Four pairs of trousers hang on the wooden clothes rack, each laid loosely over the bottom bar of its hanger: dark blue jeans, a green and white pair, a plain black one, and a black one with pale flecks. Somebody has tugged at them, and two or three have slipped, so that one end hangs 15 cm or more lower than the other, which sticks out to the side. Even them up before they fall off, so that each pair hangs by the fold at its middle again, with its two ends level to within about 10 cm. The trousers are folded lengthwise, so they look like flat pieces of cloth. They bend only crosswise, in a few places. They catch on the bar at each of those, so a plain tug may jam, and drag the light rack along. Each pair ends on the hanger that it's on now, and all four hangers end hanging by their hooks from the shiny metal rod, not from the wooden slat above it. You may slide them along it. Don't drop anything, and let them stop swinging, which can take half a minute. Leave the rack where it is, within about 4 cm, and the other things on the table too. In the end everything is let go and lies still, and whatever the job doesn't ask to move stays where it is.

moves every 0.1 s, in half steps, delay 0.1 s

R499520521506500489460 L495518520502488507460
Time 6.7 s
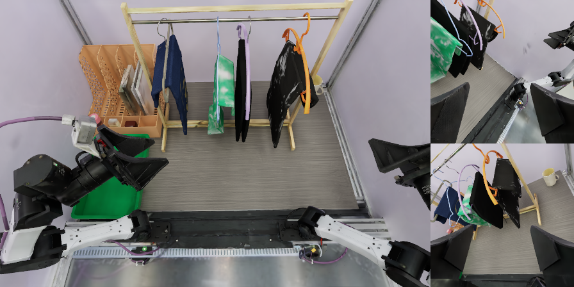C559 R592614321490502599584554508090 L465613322581488558549457424089

R500540544513500479460 L491538537506476515460
R491554558518500472471 L490548547510470520471
R491542558526502475500 L484544552514464520500
R498514548529510484500 L479524543516468514500
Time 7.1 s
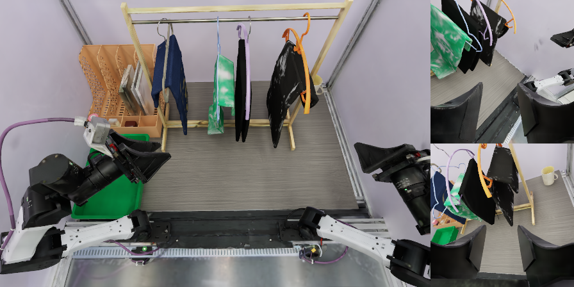C559 R588625327485504599590542512050 L466620326577496564558462428049

R488512547526512486500 L478512539518466510500
R479514543522512486500 L473506548518460508500
R470522545520512484500 L475508548518460508500
R462526542517512482500 L475508548518458508500
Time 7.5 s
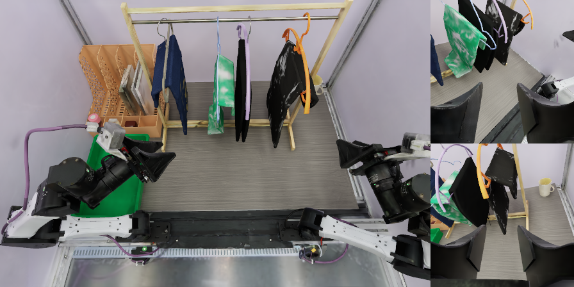C559 R583631334486497599594530514050 L466625329571498570567472431049

R461526539516512484500 L478506545516460508500
R461524533516514484500 L483504538516464508500
R483510524513512494500 L485496526513474505500
R508492513510512501500 L488492517508482501500
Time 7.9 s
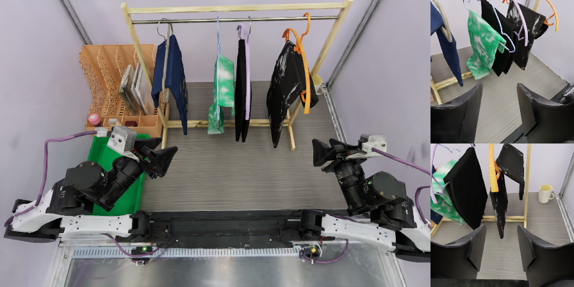C559 R572641341486493599598513514050 L465629336557497582581483443049

R496496518511508499500 L493496514508482503500
R454518524510494489500 L500506519510478508500
R424538535509490480500 L507518522512474515500
R442526527508492484500 L507514517509480511500
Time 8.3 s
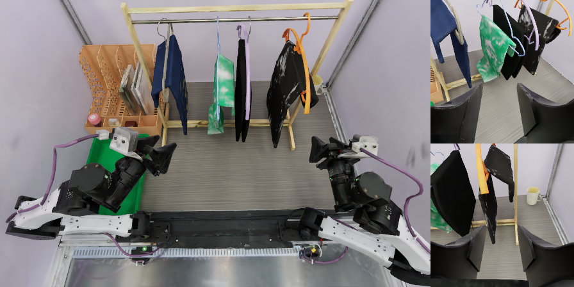C559 R572645345496491600600509505050 L463630338549495587586487451049

R452516530510498482500 L507512517509478511500
R454516535513502481500 L506512519509476511500
R449530544512504477500 L507518522511474512500
R451538555512506470500 L514530526511468518500
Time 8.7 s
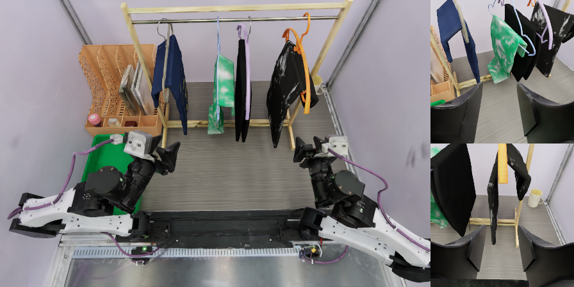C559 R564652350494490599600496506050 L464633341540495592592496460049

R458530560514506471500 L514536532512462521500
R477508541514502484500 L511542542512458521500
R485484520515498494500 L505544548512454519500
R493468502513494505500 L491538552513456513500
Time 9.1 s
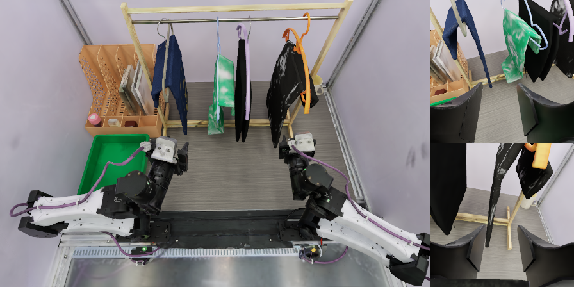C559 R558662359497491600598478501050 L469641345525495597596511476049

R499470497513496506500 L484526547513464506500
R501478496509498505500 L480512540510472501500
R501484498507498504500 L480498527510480497500
R501490498505498504500 L480494521508486494500
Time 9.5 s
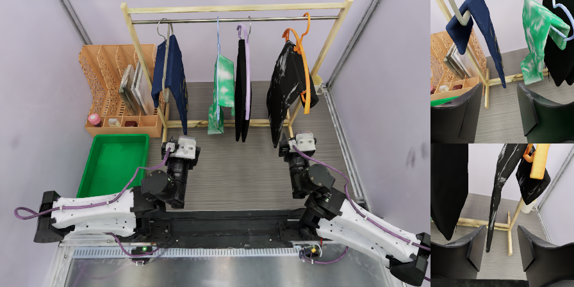C559 R558659359496487599598480501050 L469649352508492599597522494049

R501496498 L483500518508488496500
L483506518506488500500
L488508517506490502500
L488506517505492504500
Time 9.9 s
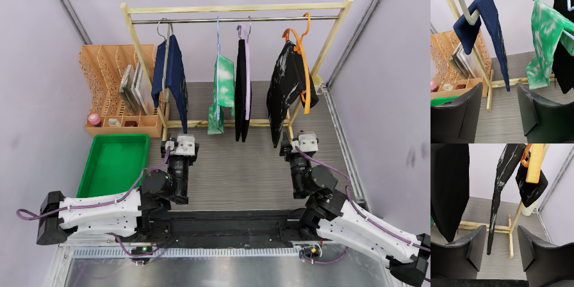C559 R558657358495485599598481502050 L467650354501489599598521501049

L486504516506492502500
L488504517506494502500
L494504513505496504500
L497500508
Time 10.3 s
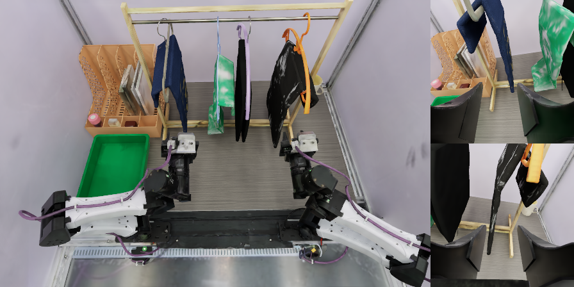C559 R558657358495485599598481502050 L465651356496488599597521507049

L501496504
L501496503
L501498503
L501498503
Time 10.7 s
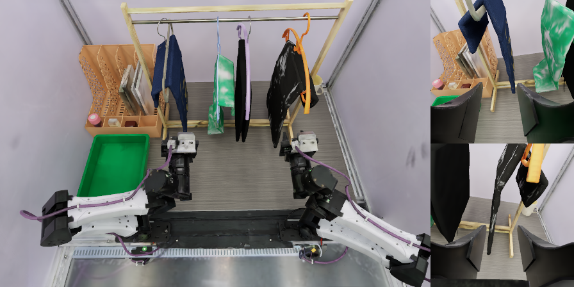C559 R558657358495485599598481502050 L464651356495487599597521508049

L503500503
L503498503
L504498501
L504498501
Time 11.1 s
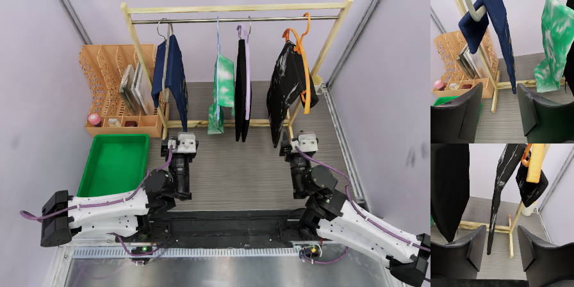C559 R558657358495485599598481502050 L464651357495487599597522508049

hold
hold
hold
hold
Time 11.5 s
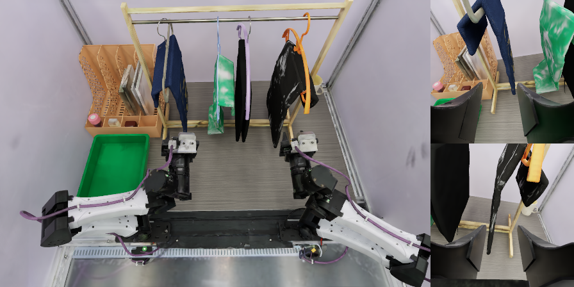C559 R558658358495485599598481502050 L465651357496486599597523507049

hold
L498512518
L496526537
R498514512 L495542558496500499500
R496528524498500499500 L502556568494504500500
R495532528 L511554561494508498500
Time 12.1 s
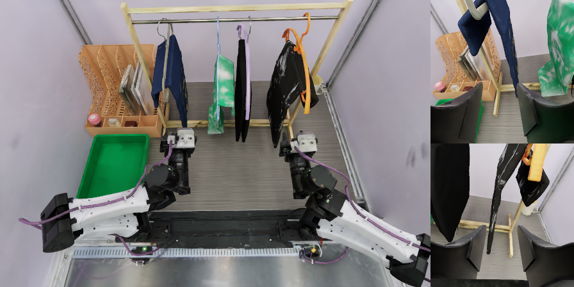C559 R558659359495486599598480502050 L462654363493486599597524511049

R489540538499498504500 L515556562494510498500
R484544547499496508500 L514556564496510494500
R484540545503496510500 L510546558498508493500
R483538555503494510500 L508542564499506491500
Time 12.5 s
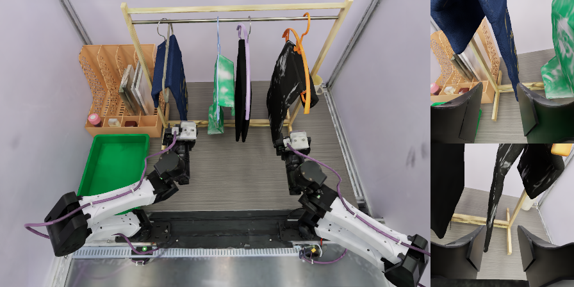C559 R558669365497491600597476500050 L461663373493490599596527509049

R481528561508492513500 L508530568501506490500
R485506550509494516500 L507512553505506487500
R484494552512494515500 L506496555507506486500
R484480554514492515500 L510476556510506482500
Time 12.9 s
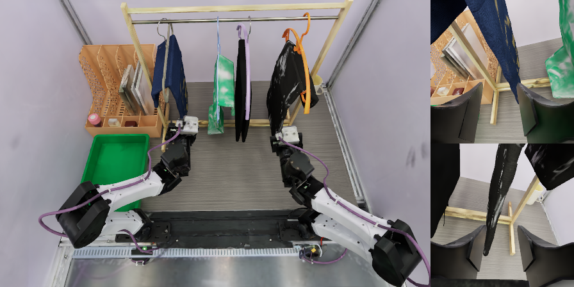C559 R557680374498497600596474501050 L461673383495495600595531506049

R489466562518494517500 L507468566511502481500
R493464570516496514500 L508462570512502483500
R485450567518494515500 L511456567515502482500
R484432564522494516500 L508452562515502482500
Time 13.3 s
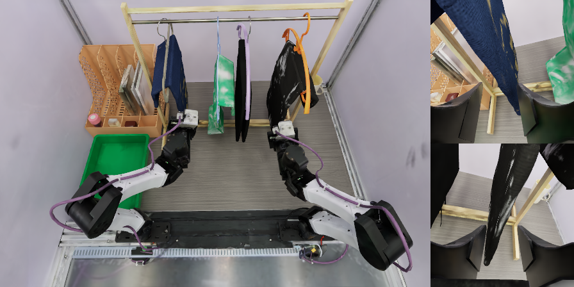C559 R557685382497500600596474503050 L460676392496497600595531505049

R486434546522496516460 L508452543515502482460
R488440528519496513460 L510450527514500484460
R491444514517498512463 L509450511514500484462
R494448511517498512489 L507452511514498484489
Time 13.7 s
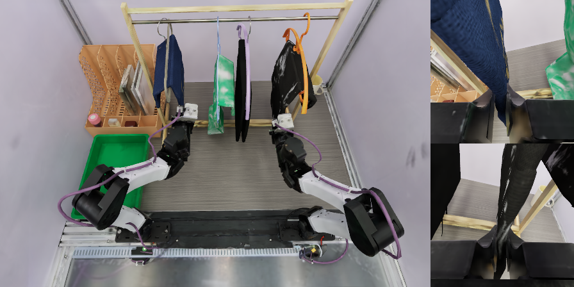C559 R556683388495498600597476504011 L460676398497497600596529504010

R495448509515500512491 L506454508513498486490
R495450509516500510491 L505452510513498486490
R497452508516500510491 L504456508513498487490
R500442506514500509491 L501448504512498489490
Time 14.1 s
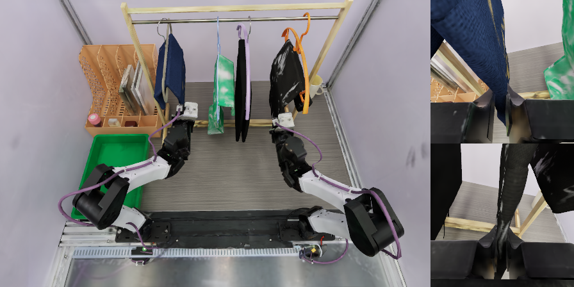C559 R555682389494496600597477505010 L461674399498496600596527504010

R501434504513500506491 L496444501509498493490
R503422503511500506491 L494434500508498494490
R503418497509500505491 L491428497506498496490
R508418494508500503491 L487426494503498497490
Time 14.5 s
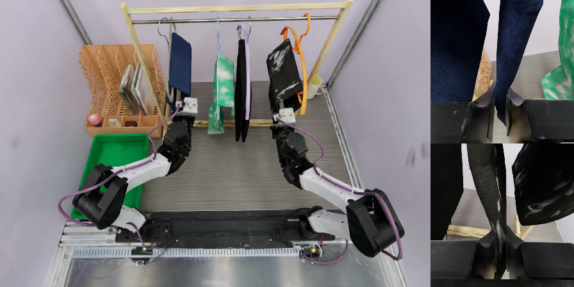C559 R555675390494493600598479504010 L462669400497493600597524504010

R511424493506502502491 L486426491
R511430493 L484430490
R509434493 L486434491
R507450492 L486448491
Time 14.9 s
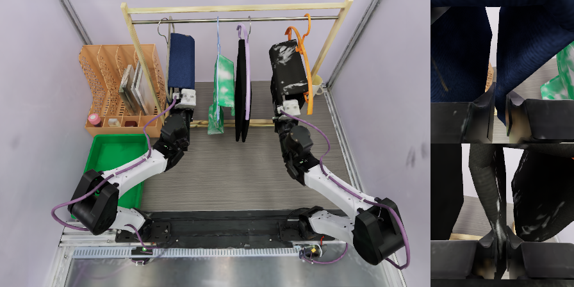C559 R555667391494492600598480504010 L462660400497492600597523505010

R507466492 L488458492
R507478492 L486462491
R507478492 L487454489505498498490
R507472492507500504491 L487450489508498496490
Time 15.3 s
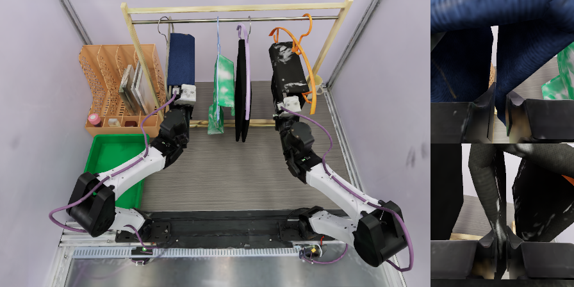C559 R555664391494494600598478504010 L462657400497495600597525504010

R507470492509500505491 L487452489508498494490
R506472494509500505491 L487454489510498495490
R504474495507500504491 L487456489511498493490
R501482498505500504491 L487456489511498493490
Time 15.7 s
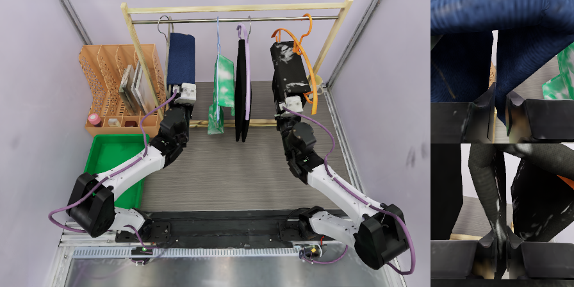C559 R556663390494493600598479504010 L462657400497496600597526504010

R500488500 L487456489511498493490
R500494500 L487456489511498493490
L489458490510498495490
L492466493508498494490
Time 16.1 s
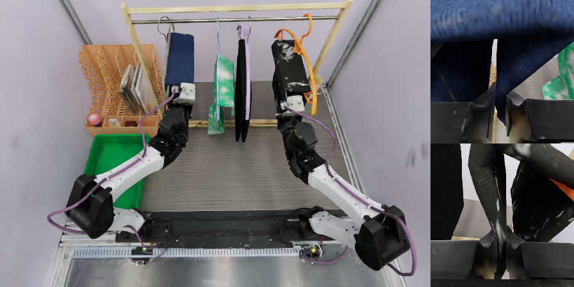C559 R556661390494491599598480504010 L461654400497495600597525504010

L494480498
L497496501
L499506502
L501508503
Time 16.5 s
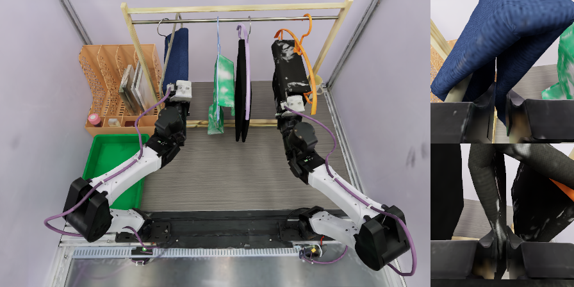C559 R556661390494491599598480504010 L460650399496491600597522506010

L502508501
L502508501
L504508501
L504508501
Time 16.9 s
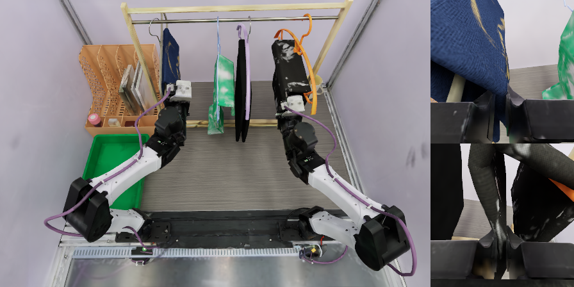C559 R556661390494491599598480504010 L460650399495491599597522506010

L504508501
L504508501
L504514501
L504516501496502505490
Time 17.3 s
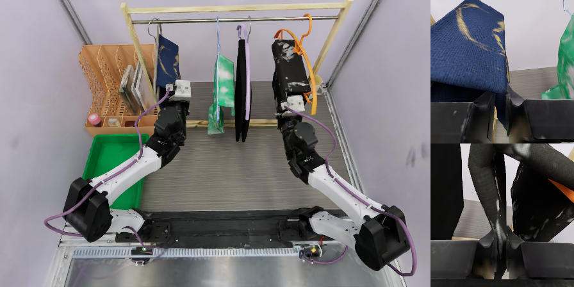C559 R556661390494491599598481504010 L460649399495489599598521507010

L504516501496502505490
L504516501494502504490
L504516501494502504490
L504516501494502504490
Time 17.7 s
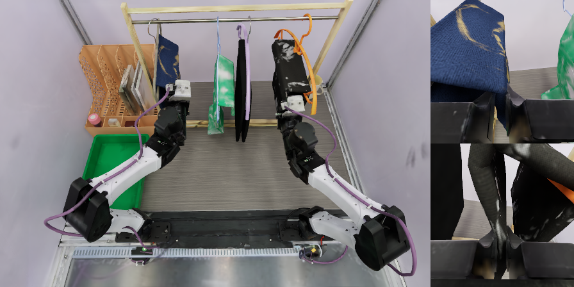C559 R556661390494491599598481504010 L460649399495489599598520507010

L504516501494502504490
L504516501494500504490
L502514501496500505490
L502514501
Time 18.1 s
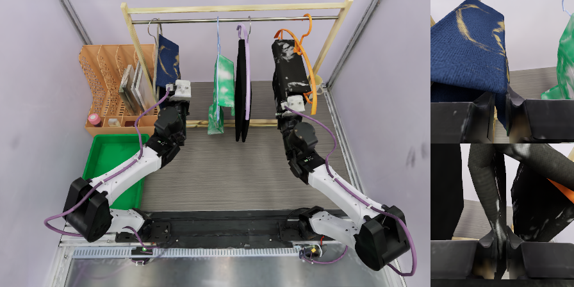C559 R556661390494491599598481504010 L460649399496489599598521507010

L499514502
L502512501
L500512500
L500510500
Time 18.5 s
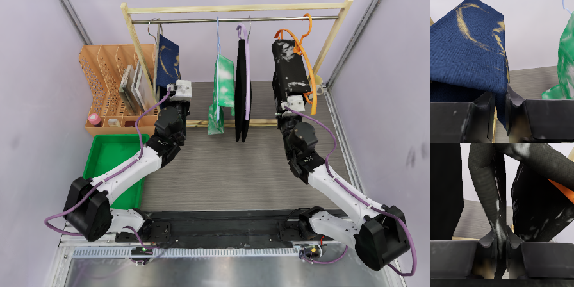C559 R556661390494491599598481504010 L460649399496490599597522506010

L498508499
L500508500
L500506500
hold
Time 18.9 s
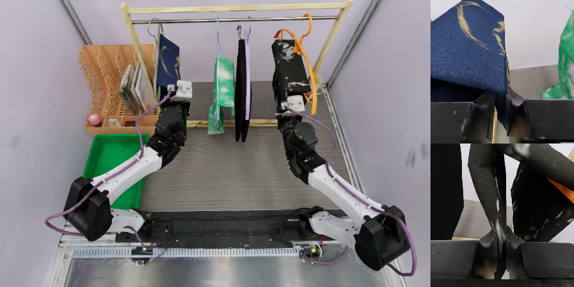C559 R556661390494491599598481504010 L460650399496491599597523506010

hold
hold
hold
hold
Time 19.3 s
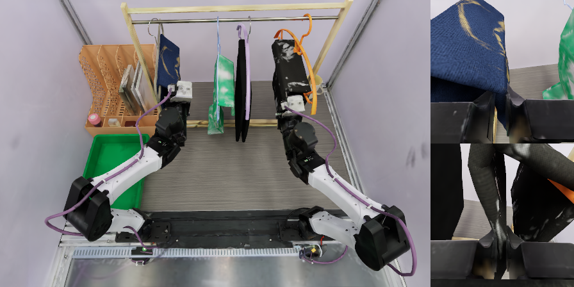C559 R556661390494491599598481504010 L460651399496491599597523506010

hold
hold
R502492501 L494512500
R504482501 L485524499
R506472500 L479534499
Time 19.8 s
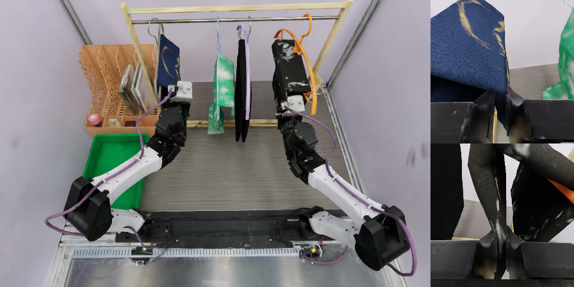C559 R556660390495491599598481504010 L460652399496491600597523506010

R506468500 L475532500
R503482499 L481518500501502496523
R500500500495500496491 L492506499501504496523
R497512501493500496491 L499500497501504498521
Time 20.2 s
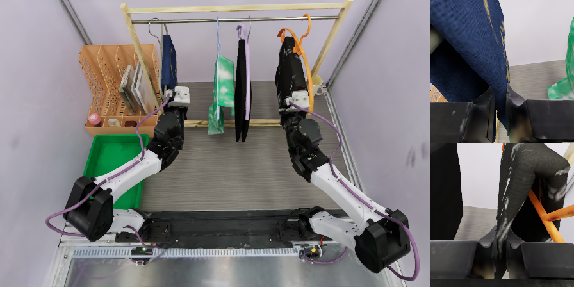C559 R558654390495488599598482502010 L457657399495492600597524507020

R497512501493500496491 L497494497
R497512501493500496491 L495494496
R497512501493500496491 L495494496
R497512501495500496491 L494490498
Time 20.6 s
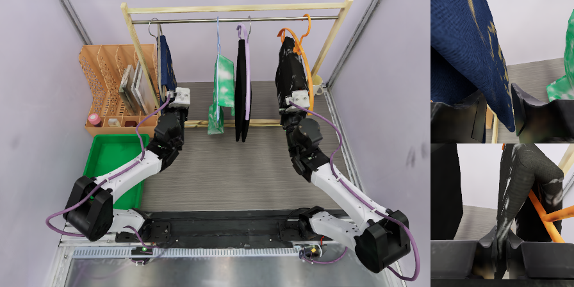C559 R558654390495488599598482502010 L457658399496492600597524506032

R499510502 L499490497
R499508502 L505490498
R501508503 L509492480
R499506502 L509492463
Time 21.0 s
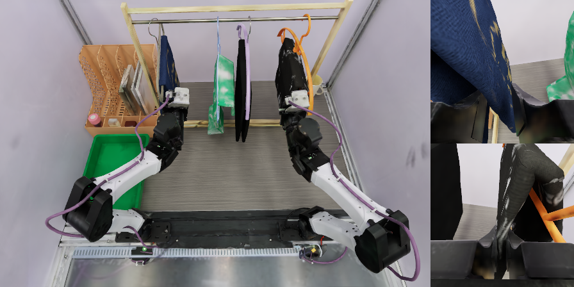C559 R558655390495490599598482503010 L457658399496492600597524506032

R499504502 L507494437
R499504502 L508492416
R499504502 L505496405
R499504502 L500500403497494501500
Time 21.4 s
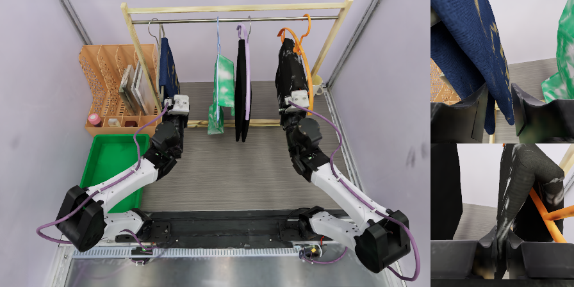C559 R558655390495490599598481503010 L459656390499490599598521504032

R499504502 L494508424496492505500
L494512426494490506500
L494516424493488508500
L498520432492490510500
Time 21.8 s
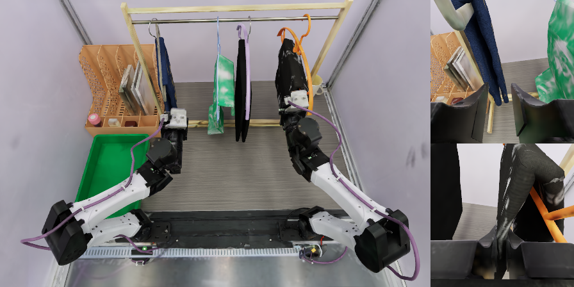C559 R558655390495490599598481503010 L460654377499488599598518503032

L509518431494492504517
L519520433496492499517
L528522438497494497512
L543522454498494489500
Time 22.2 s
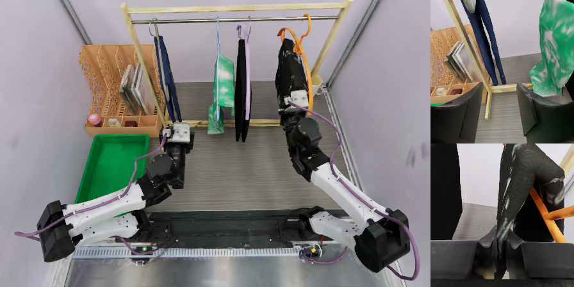C559 R558655390495490599598481503010 L464656366501489599598517501048

L552520473500492481500
L565524482499496478500
L580526483500500475500
L579520485502502471500
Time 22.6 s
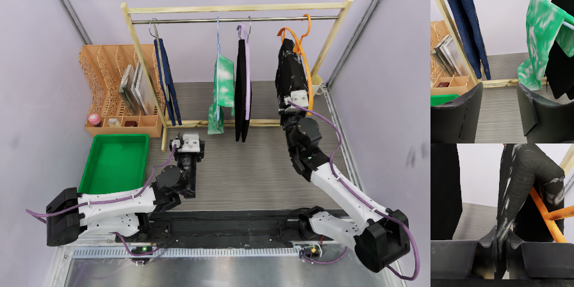C559 R558655390495490599598481503010 L473660361502489599599511500048

L573504485504502463500
L550494490502500469500
L545486492502500469500
L541482491502500469500
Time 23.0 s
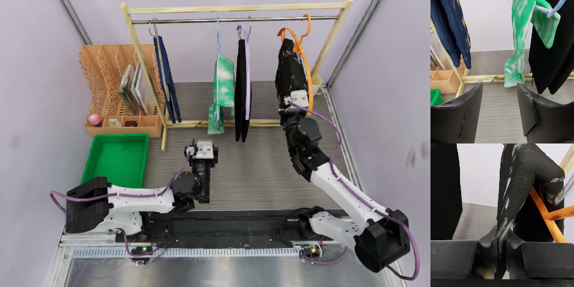C559 R558655390495490599598481503010 L483666359503489599600504497048

L548488491503502473500
L549496492501504479500
L539494492501502484500
L534490493501502484500
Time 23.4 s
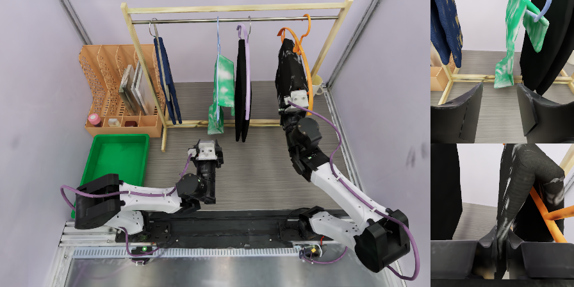C559 R558655390495490599598481503010 L487666359503487599600494496048

L532490492501502485500
L534494493499502489500
L534496493499502489500
L536496493499502489500
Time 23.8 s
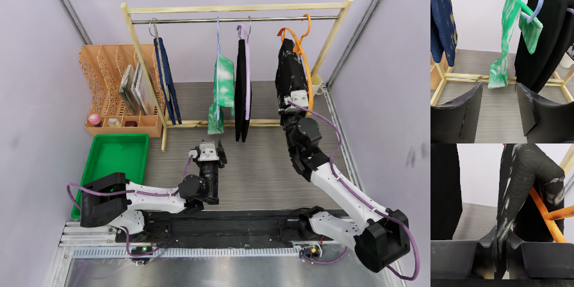C559 R558655390495490599598481503010 L491666359503486599599488495048

L530498493499502491500
L523496493498500493500
L519494494
L518494496
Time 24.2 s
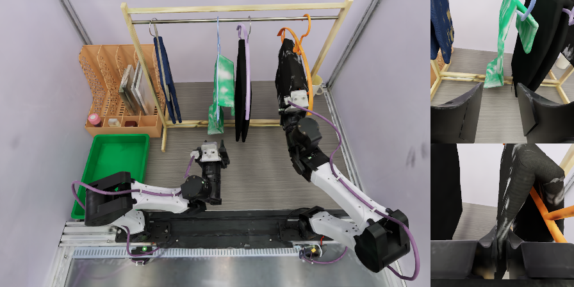C559 R558655390495490599598481503010 L492666358503485599599485495048

L518496496
L518496496
L516498495
L510500497
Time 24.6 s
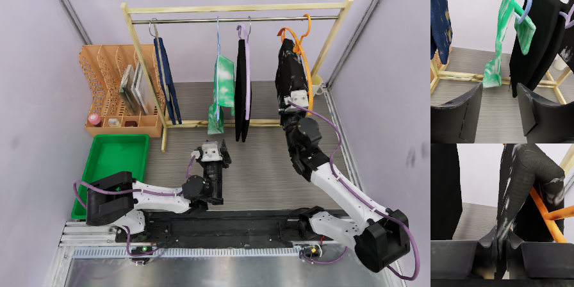C559 R558655390495490599598481503010 L494666358503486599598483495048

L503502499
hold
hold
hold
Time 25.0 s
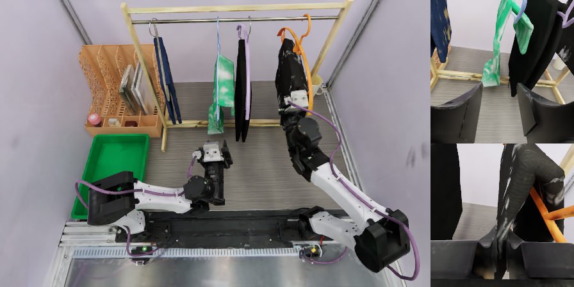C559 R558655390495490599598481503010 L495666358502486599598483495048

hold
hold
hold
hold
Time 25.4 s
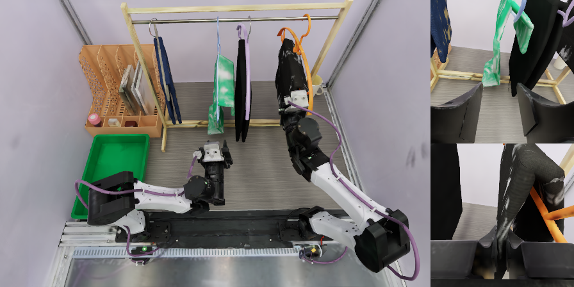C559 R558655390495490599598481503010 L495666358503486599599483495048

hold
R500508500 L500516519
R500514500 L500532536
R503520499 L501550558501502498500
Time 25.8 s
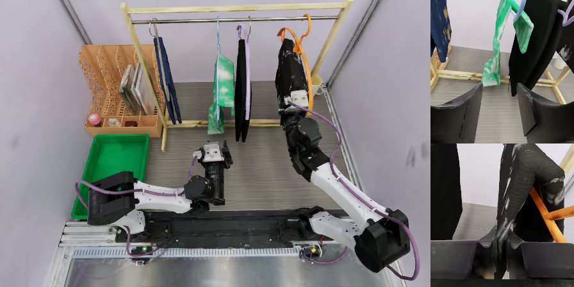C559 R558656390495490599598481503010 L495666358502487599598483495048

R503526499 L503566571
R503526499 L504568567502508501500
R501526498 L507568566501510503500
R502526501 L506568568501512503500
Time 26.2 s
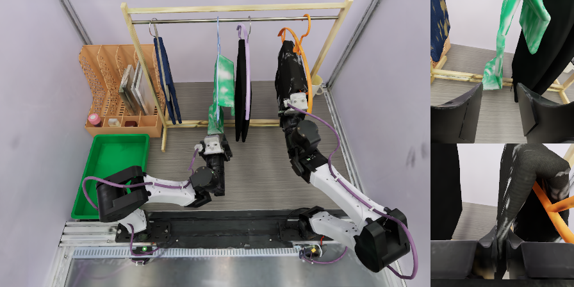C559 R558658390495490599598481503010 L494672367499487599598481498048

R502524501 L503558558502510501500
R502522501 L504548561500510500500
R500518500 L506530563501510498500
R501516498 L503514571503508497500
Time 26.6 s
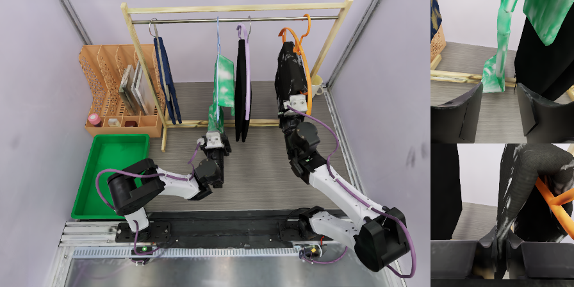C559 R558659390495489599598481503010 L494682378502488599599483496048

R500516500 L506504576503506497500
R500516500 L509500571503506497500
R500516500 L509500565503508497500
R500512500496500499524 L508500543501506498460
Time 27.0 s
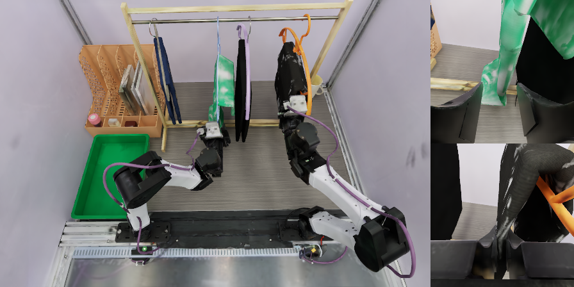C559 R558659390495489599598481503010 L494684388502487599598483496048

R500508500496500499524 L506502525501506498460
R500506500498500499521 L505500510501506498462
R500516500492500497500 L502498505503504499489
R500520500492500497500 L500498506503502499490
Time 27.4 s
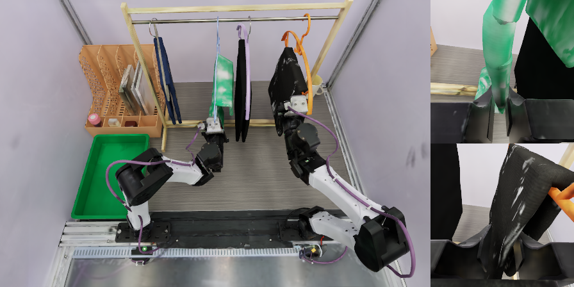C559 R558658390495487599598482502033 L495684392504488599598482494010

R500520500491500497500 L498498506503502499490
R500520500492500497500 L498498506503500499490
R494518500492498497500 L498480506
R489512501 L499462504
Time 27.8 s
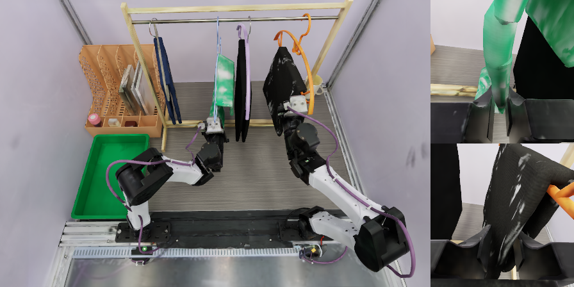C559 R558659390495488599598481502033 L496684393505487599598482493010

R489508482 L499442502
R493506464 L500426500
R495504435 L497412497
R498500413 L496402494504500493490
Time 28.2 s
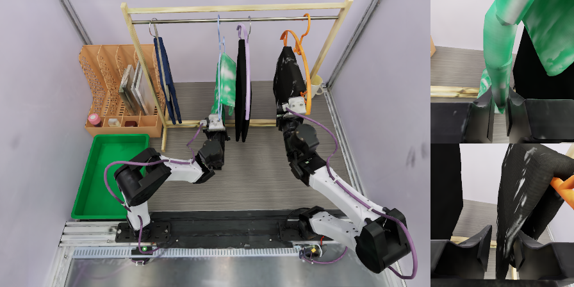C559 R557661387494490599598481504033 L497682394505489599599485493010

R503500429 L494414494504500493490
R508506429499506497500 L494418494507500492490
R509516431495508496500 L496422494507500492490
R507524430492506493500 L496422494508500490490
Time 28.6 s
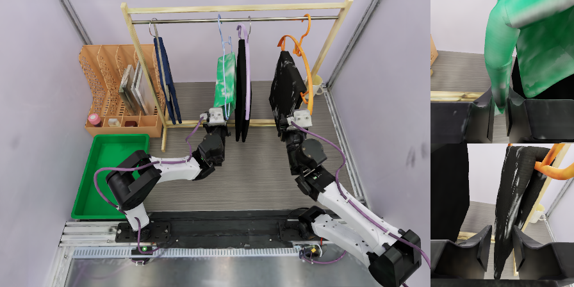C559 R556658375492487599598483505033 L497675394505490599599486493010

R511516432493506496500 L494426492508500490490
R517516445494510494500 L493432491508500488490
R512524453492508493500 L493440491508500488490
R510526463493508491500 L494444492508500488490
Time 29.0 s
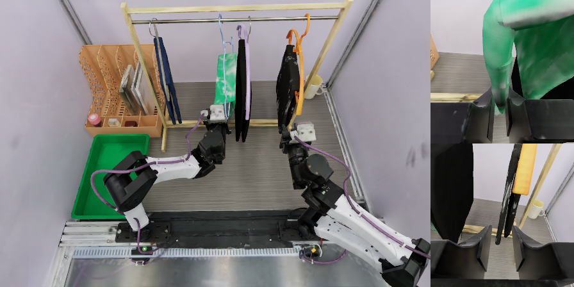C559 R556657364492486599599484506033 L497673394505491599599487493010

R512522472494508494500 L494444492511500487490
R510520478494508492500 L494442492511500487490
R507516479494506494500 L494444492511500487490
R505514480496504494500 L496452494508500488490
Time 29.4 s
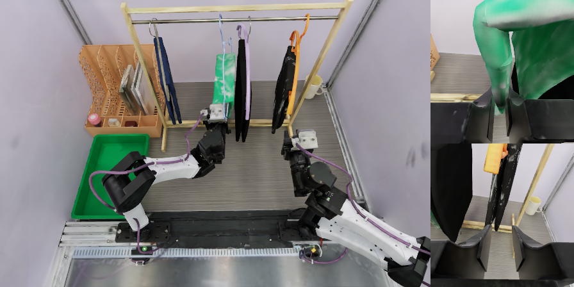C559 R557658360493487599598483505033 L497672394505491599599487493010

R505514480496504494500 L499472496507500492490
R505512480498504495500 L501492498
R503514484496504494500 L502504501
R503514491496504494500 L499506502
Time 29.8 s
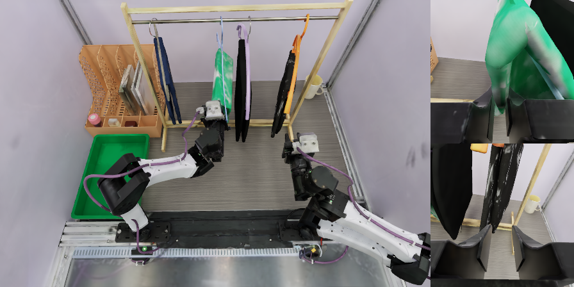C559 R557658357494487599598483504033 L496665394505487599598482493010

R504512495498504495500 L502510501
R503510497498502495500 L502512501
R501510498 L502512501
R499506497 L499514502
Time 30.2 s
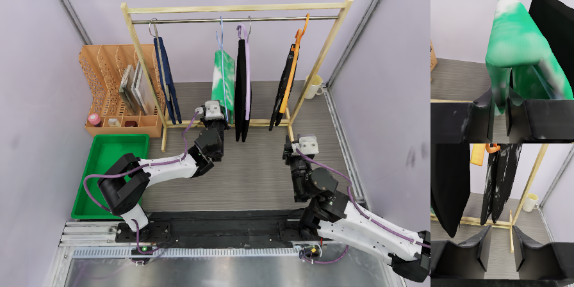C559 R558659356495488599598482503033 L496664394504485599598480493010

R498506499 L501516503
R498504499 L502516501
L502516501
L502514501
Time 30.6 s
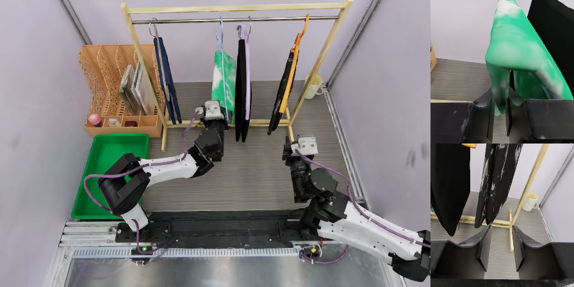C559 R558660356495489599598481503033 L496664394504485599598480493010

L500512500
L500512500
L500512500
L500512500
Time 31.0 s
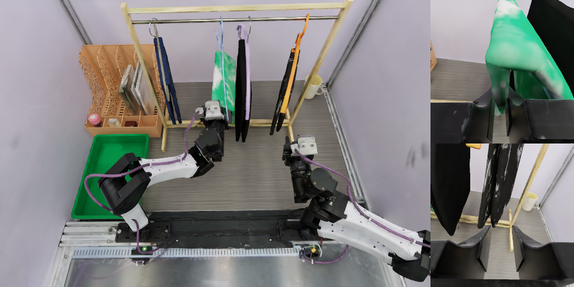C559 R558660356495489599598480503033 L496664394504485599598480493010

L500512500
L500510500
L500510500
L498510499
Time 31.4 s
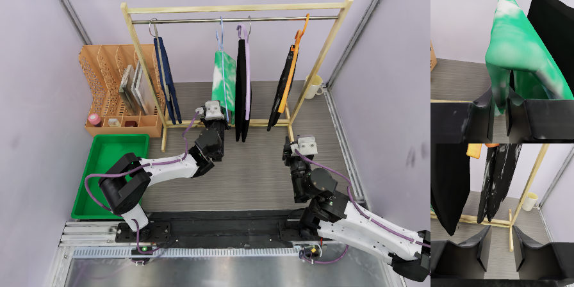C559 R558660356495489599598480503033 L496664394504485599598480493010

L498510499
L500510500
L500510500
L500510500
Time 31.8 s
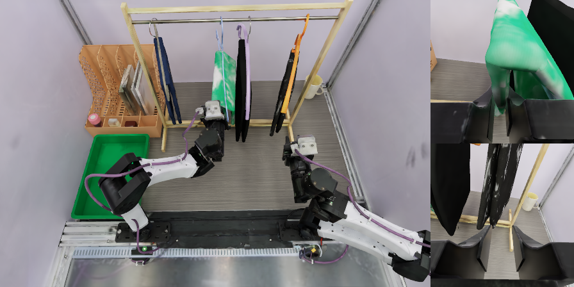C559 R558660356495489599598480503033 L496664394504485599598480493010

L498510499
L500510500
L500508500
L500506500
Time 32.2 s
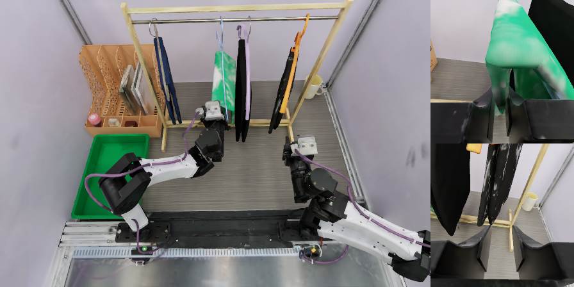C559 R558660356495489599598481503033 L496665394504486599598481493010

L500504500
L499504502
L500504500
hold
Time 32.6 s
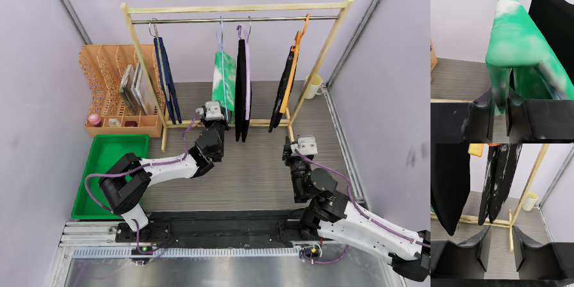C559 R558660356495489599598481503033 L496665394504486599598481493010

hold
hold
L500496500
L500496500
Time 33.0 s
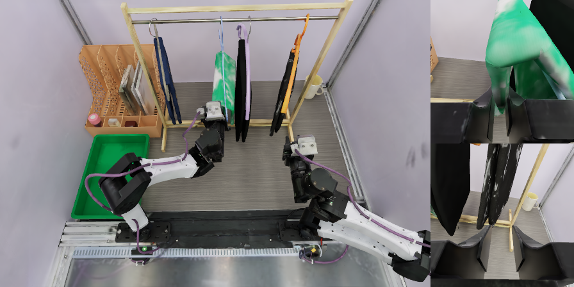C559 R558660356495489599598481503033 L496666394505487599598482493010

L500496500
L500496500
L500496500
L500496500
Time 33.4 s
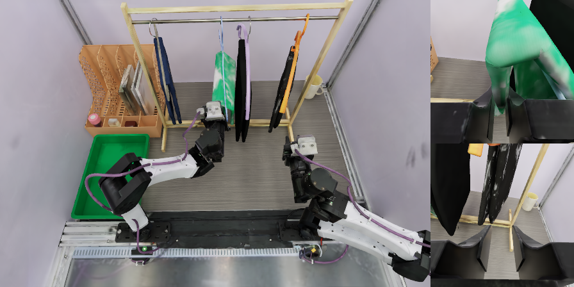C559 R558660356495489599598481503033 L496666394505487599598482493010

L500496500
L500496500
L500496500
L500496500
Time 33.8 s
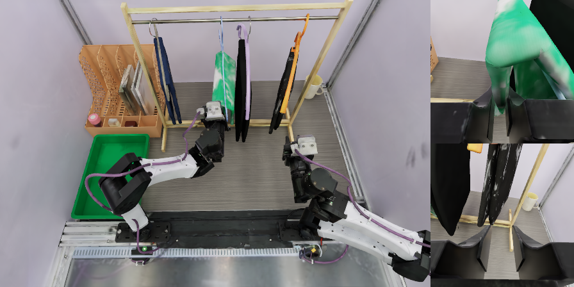C559 R558660356495489599598481503033 L496666394505487599598482493010

L500496500
L500496500
L498496499
L500496500
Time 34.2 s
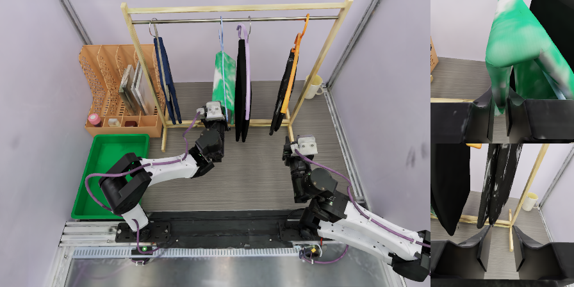C559 R558660356495489599598481503033 L496666394505487599598482493010

L500496500
L498496499
L498496499
L500496500
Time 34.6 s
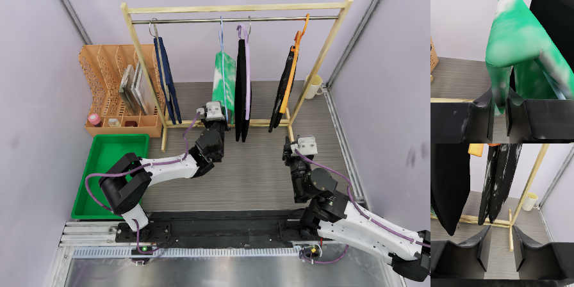C559 R558660356495489599598481503033 L496666394505487599598482493010

L500496500
L500496500
L500496500
L500496500
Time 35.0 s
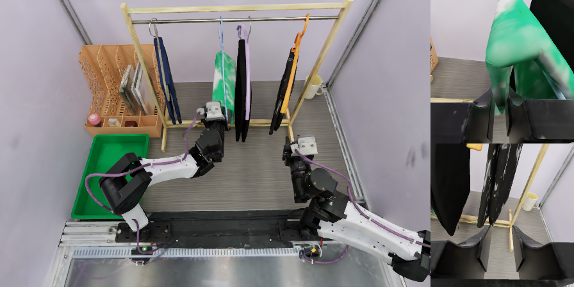C559 R558660356495489599598481503033 L496666394504487599598482493010

L500496500
hold
hold
hold
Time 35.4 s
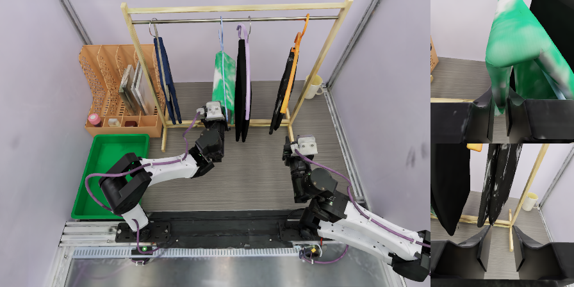C559 R558660356495489599598481503033 L496666394504487599598482493010

hold
hold
hold
hold
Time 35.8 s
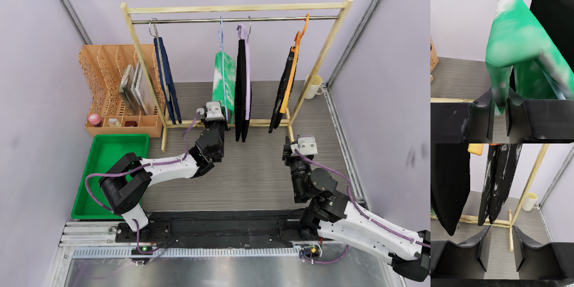C559 R558660356495489599598481503033 L496666394504487599598482493010

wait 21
L496500501500500500514
L491502501500500500508
L487502500500500500516
L485510499497500503506
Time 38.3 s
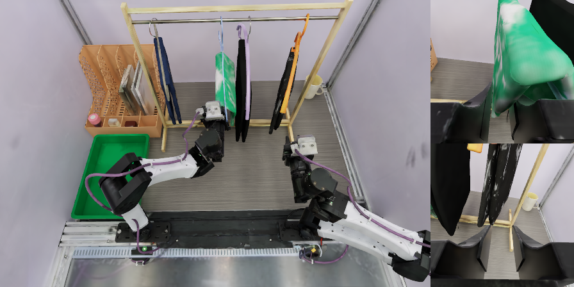C559 R558660356495489599598481503033 L496665394504486599598481493020

L487512487497500503506
L487514476496500505500
L485514457496500505500
L484514442496500505500
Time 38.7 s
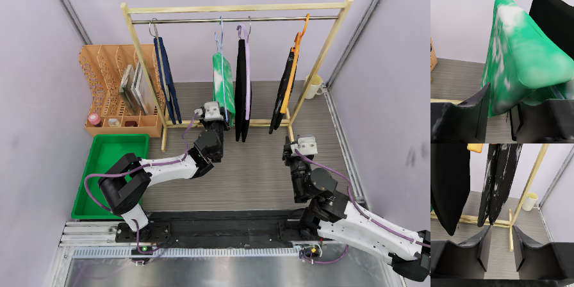C559 R558660356495489599598481503033 L495665393504485599598479493026

L487514421496500507500
L486516411495498509500
L481520407494496511500
L479526408492494512500
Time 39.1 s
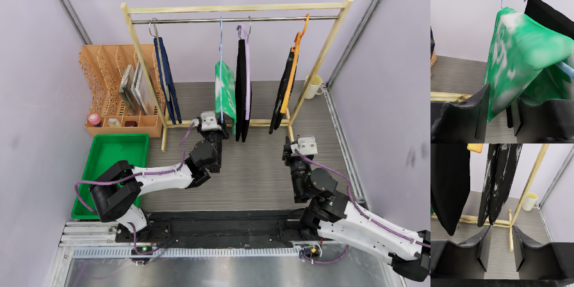C559 R558660356495489599598481503033 L495663382506483598597476490026

L475526424494492513500
L473522436494492513500
L474524447493492514500
L478526454493492514500
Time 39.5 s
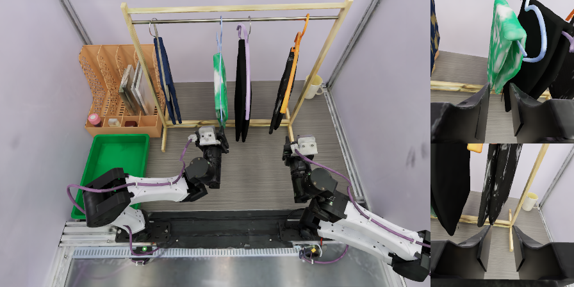C559 R558660356495489599598481503033 L495663369506483598596475490026

L480524461495494515500
L483526471495494515500
L483528475494494517500
L484526478494496517500
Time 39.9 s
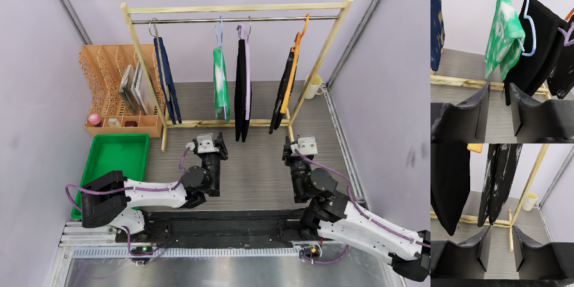C559 R558660356495489599598481503033 L493663364504483599596475491026

L486526478494496517500
L486526478494498517500
L489526477496498518500
L489526482496498518500
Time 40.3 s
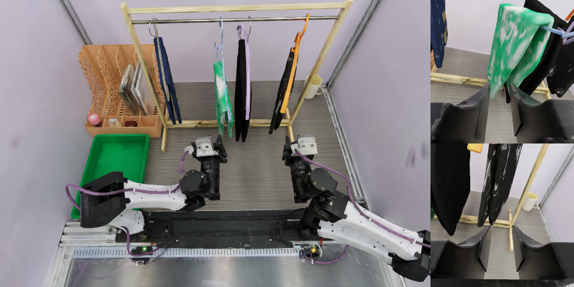C559 R558660356495489599598481503033 L493663361504484599596474492026

L491526489496498518500
L493526496495498520500
L495528496495498520500
L497530497495500521500
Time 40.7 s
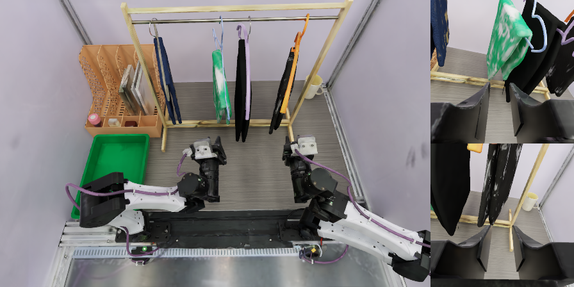C559 R558660356495489599598481503033 L492662359503483599596473493026

L497530497495500520500
L499528497495500520500
L499520497495500513500
L501510498497500509500
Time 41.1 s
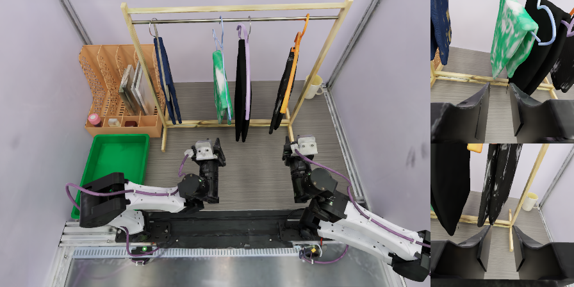C559 R558660356495489599598481503033 L491665359503485599597479493026

L500504500
L500500500
hold
hold
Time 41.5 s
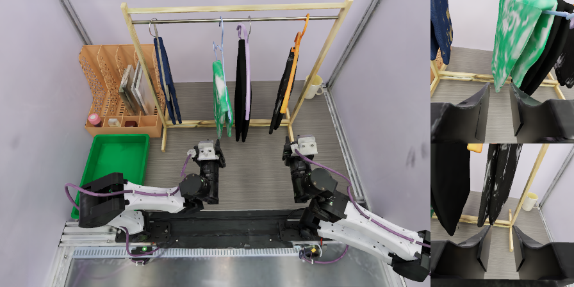C559 R558660356495489599598481503033 L491666359504486599598483494026

hold
hold
hold
hold
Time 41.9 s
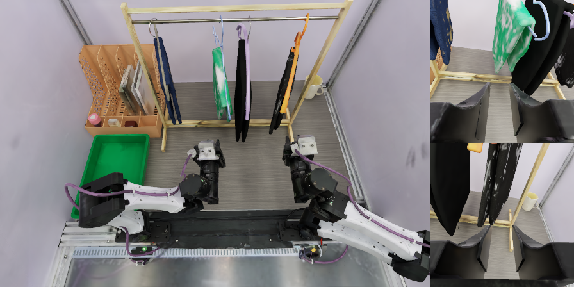C559 R558660356495489599598481503033 L491666359504486599598483494026

hold
hold
hold
hold
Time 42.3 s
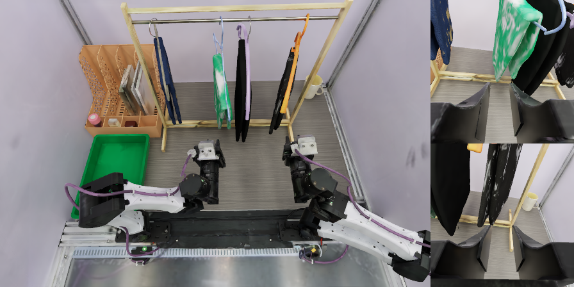C559 R558660356495489599598481503033 L491666359504486599598483494026

hold
hold
hold
hold
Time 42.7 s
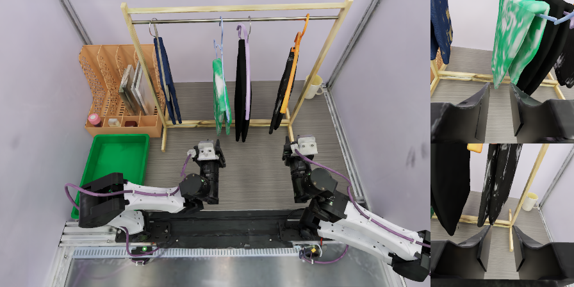C559 R558660356495489599598481503033 L491666359504486599598483494026

hold
hold
hold
hold
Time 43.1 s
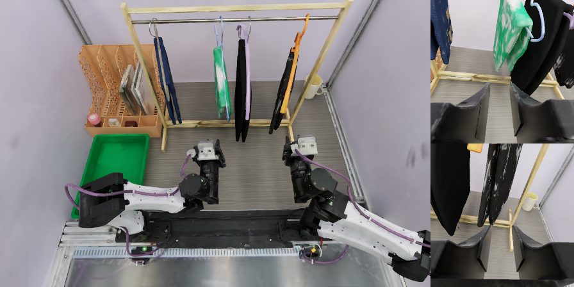C559 R558660356495489599598481503033 L491666359504486599598482494026

hold
hold
hold
hold
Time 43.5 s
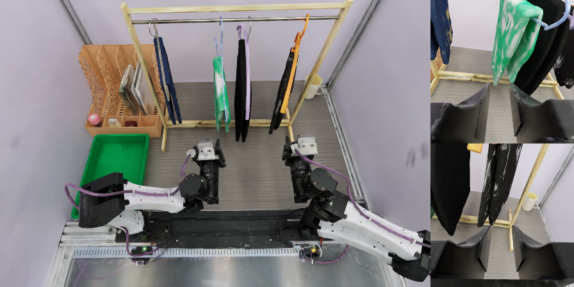C559 R558660356495489599598481503033 L491666359504486599598482494026

hold
hold
hold
hold
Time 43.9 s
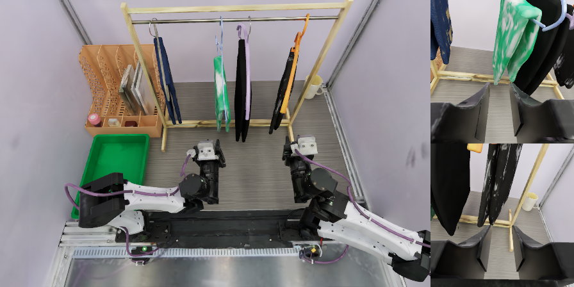C559 R558660356495489599598481503033 L491666359504486599598482494026

hold
hold
hold
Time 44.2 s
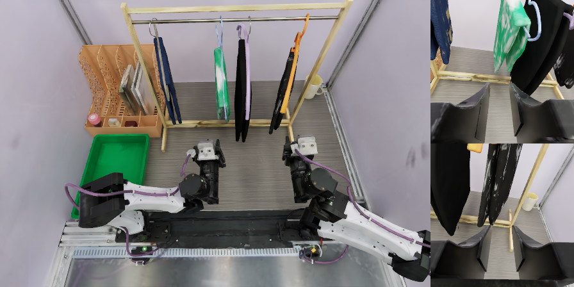C559 R558660356495489599598481503033 L491666359504486599598482494026

hold
hold
hold
hold
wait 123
done
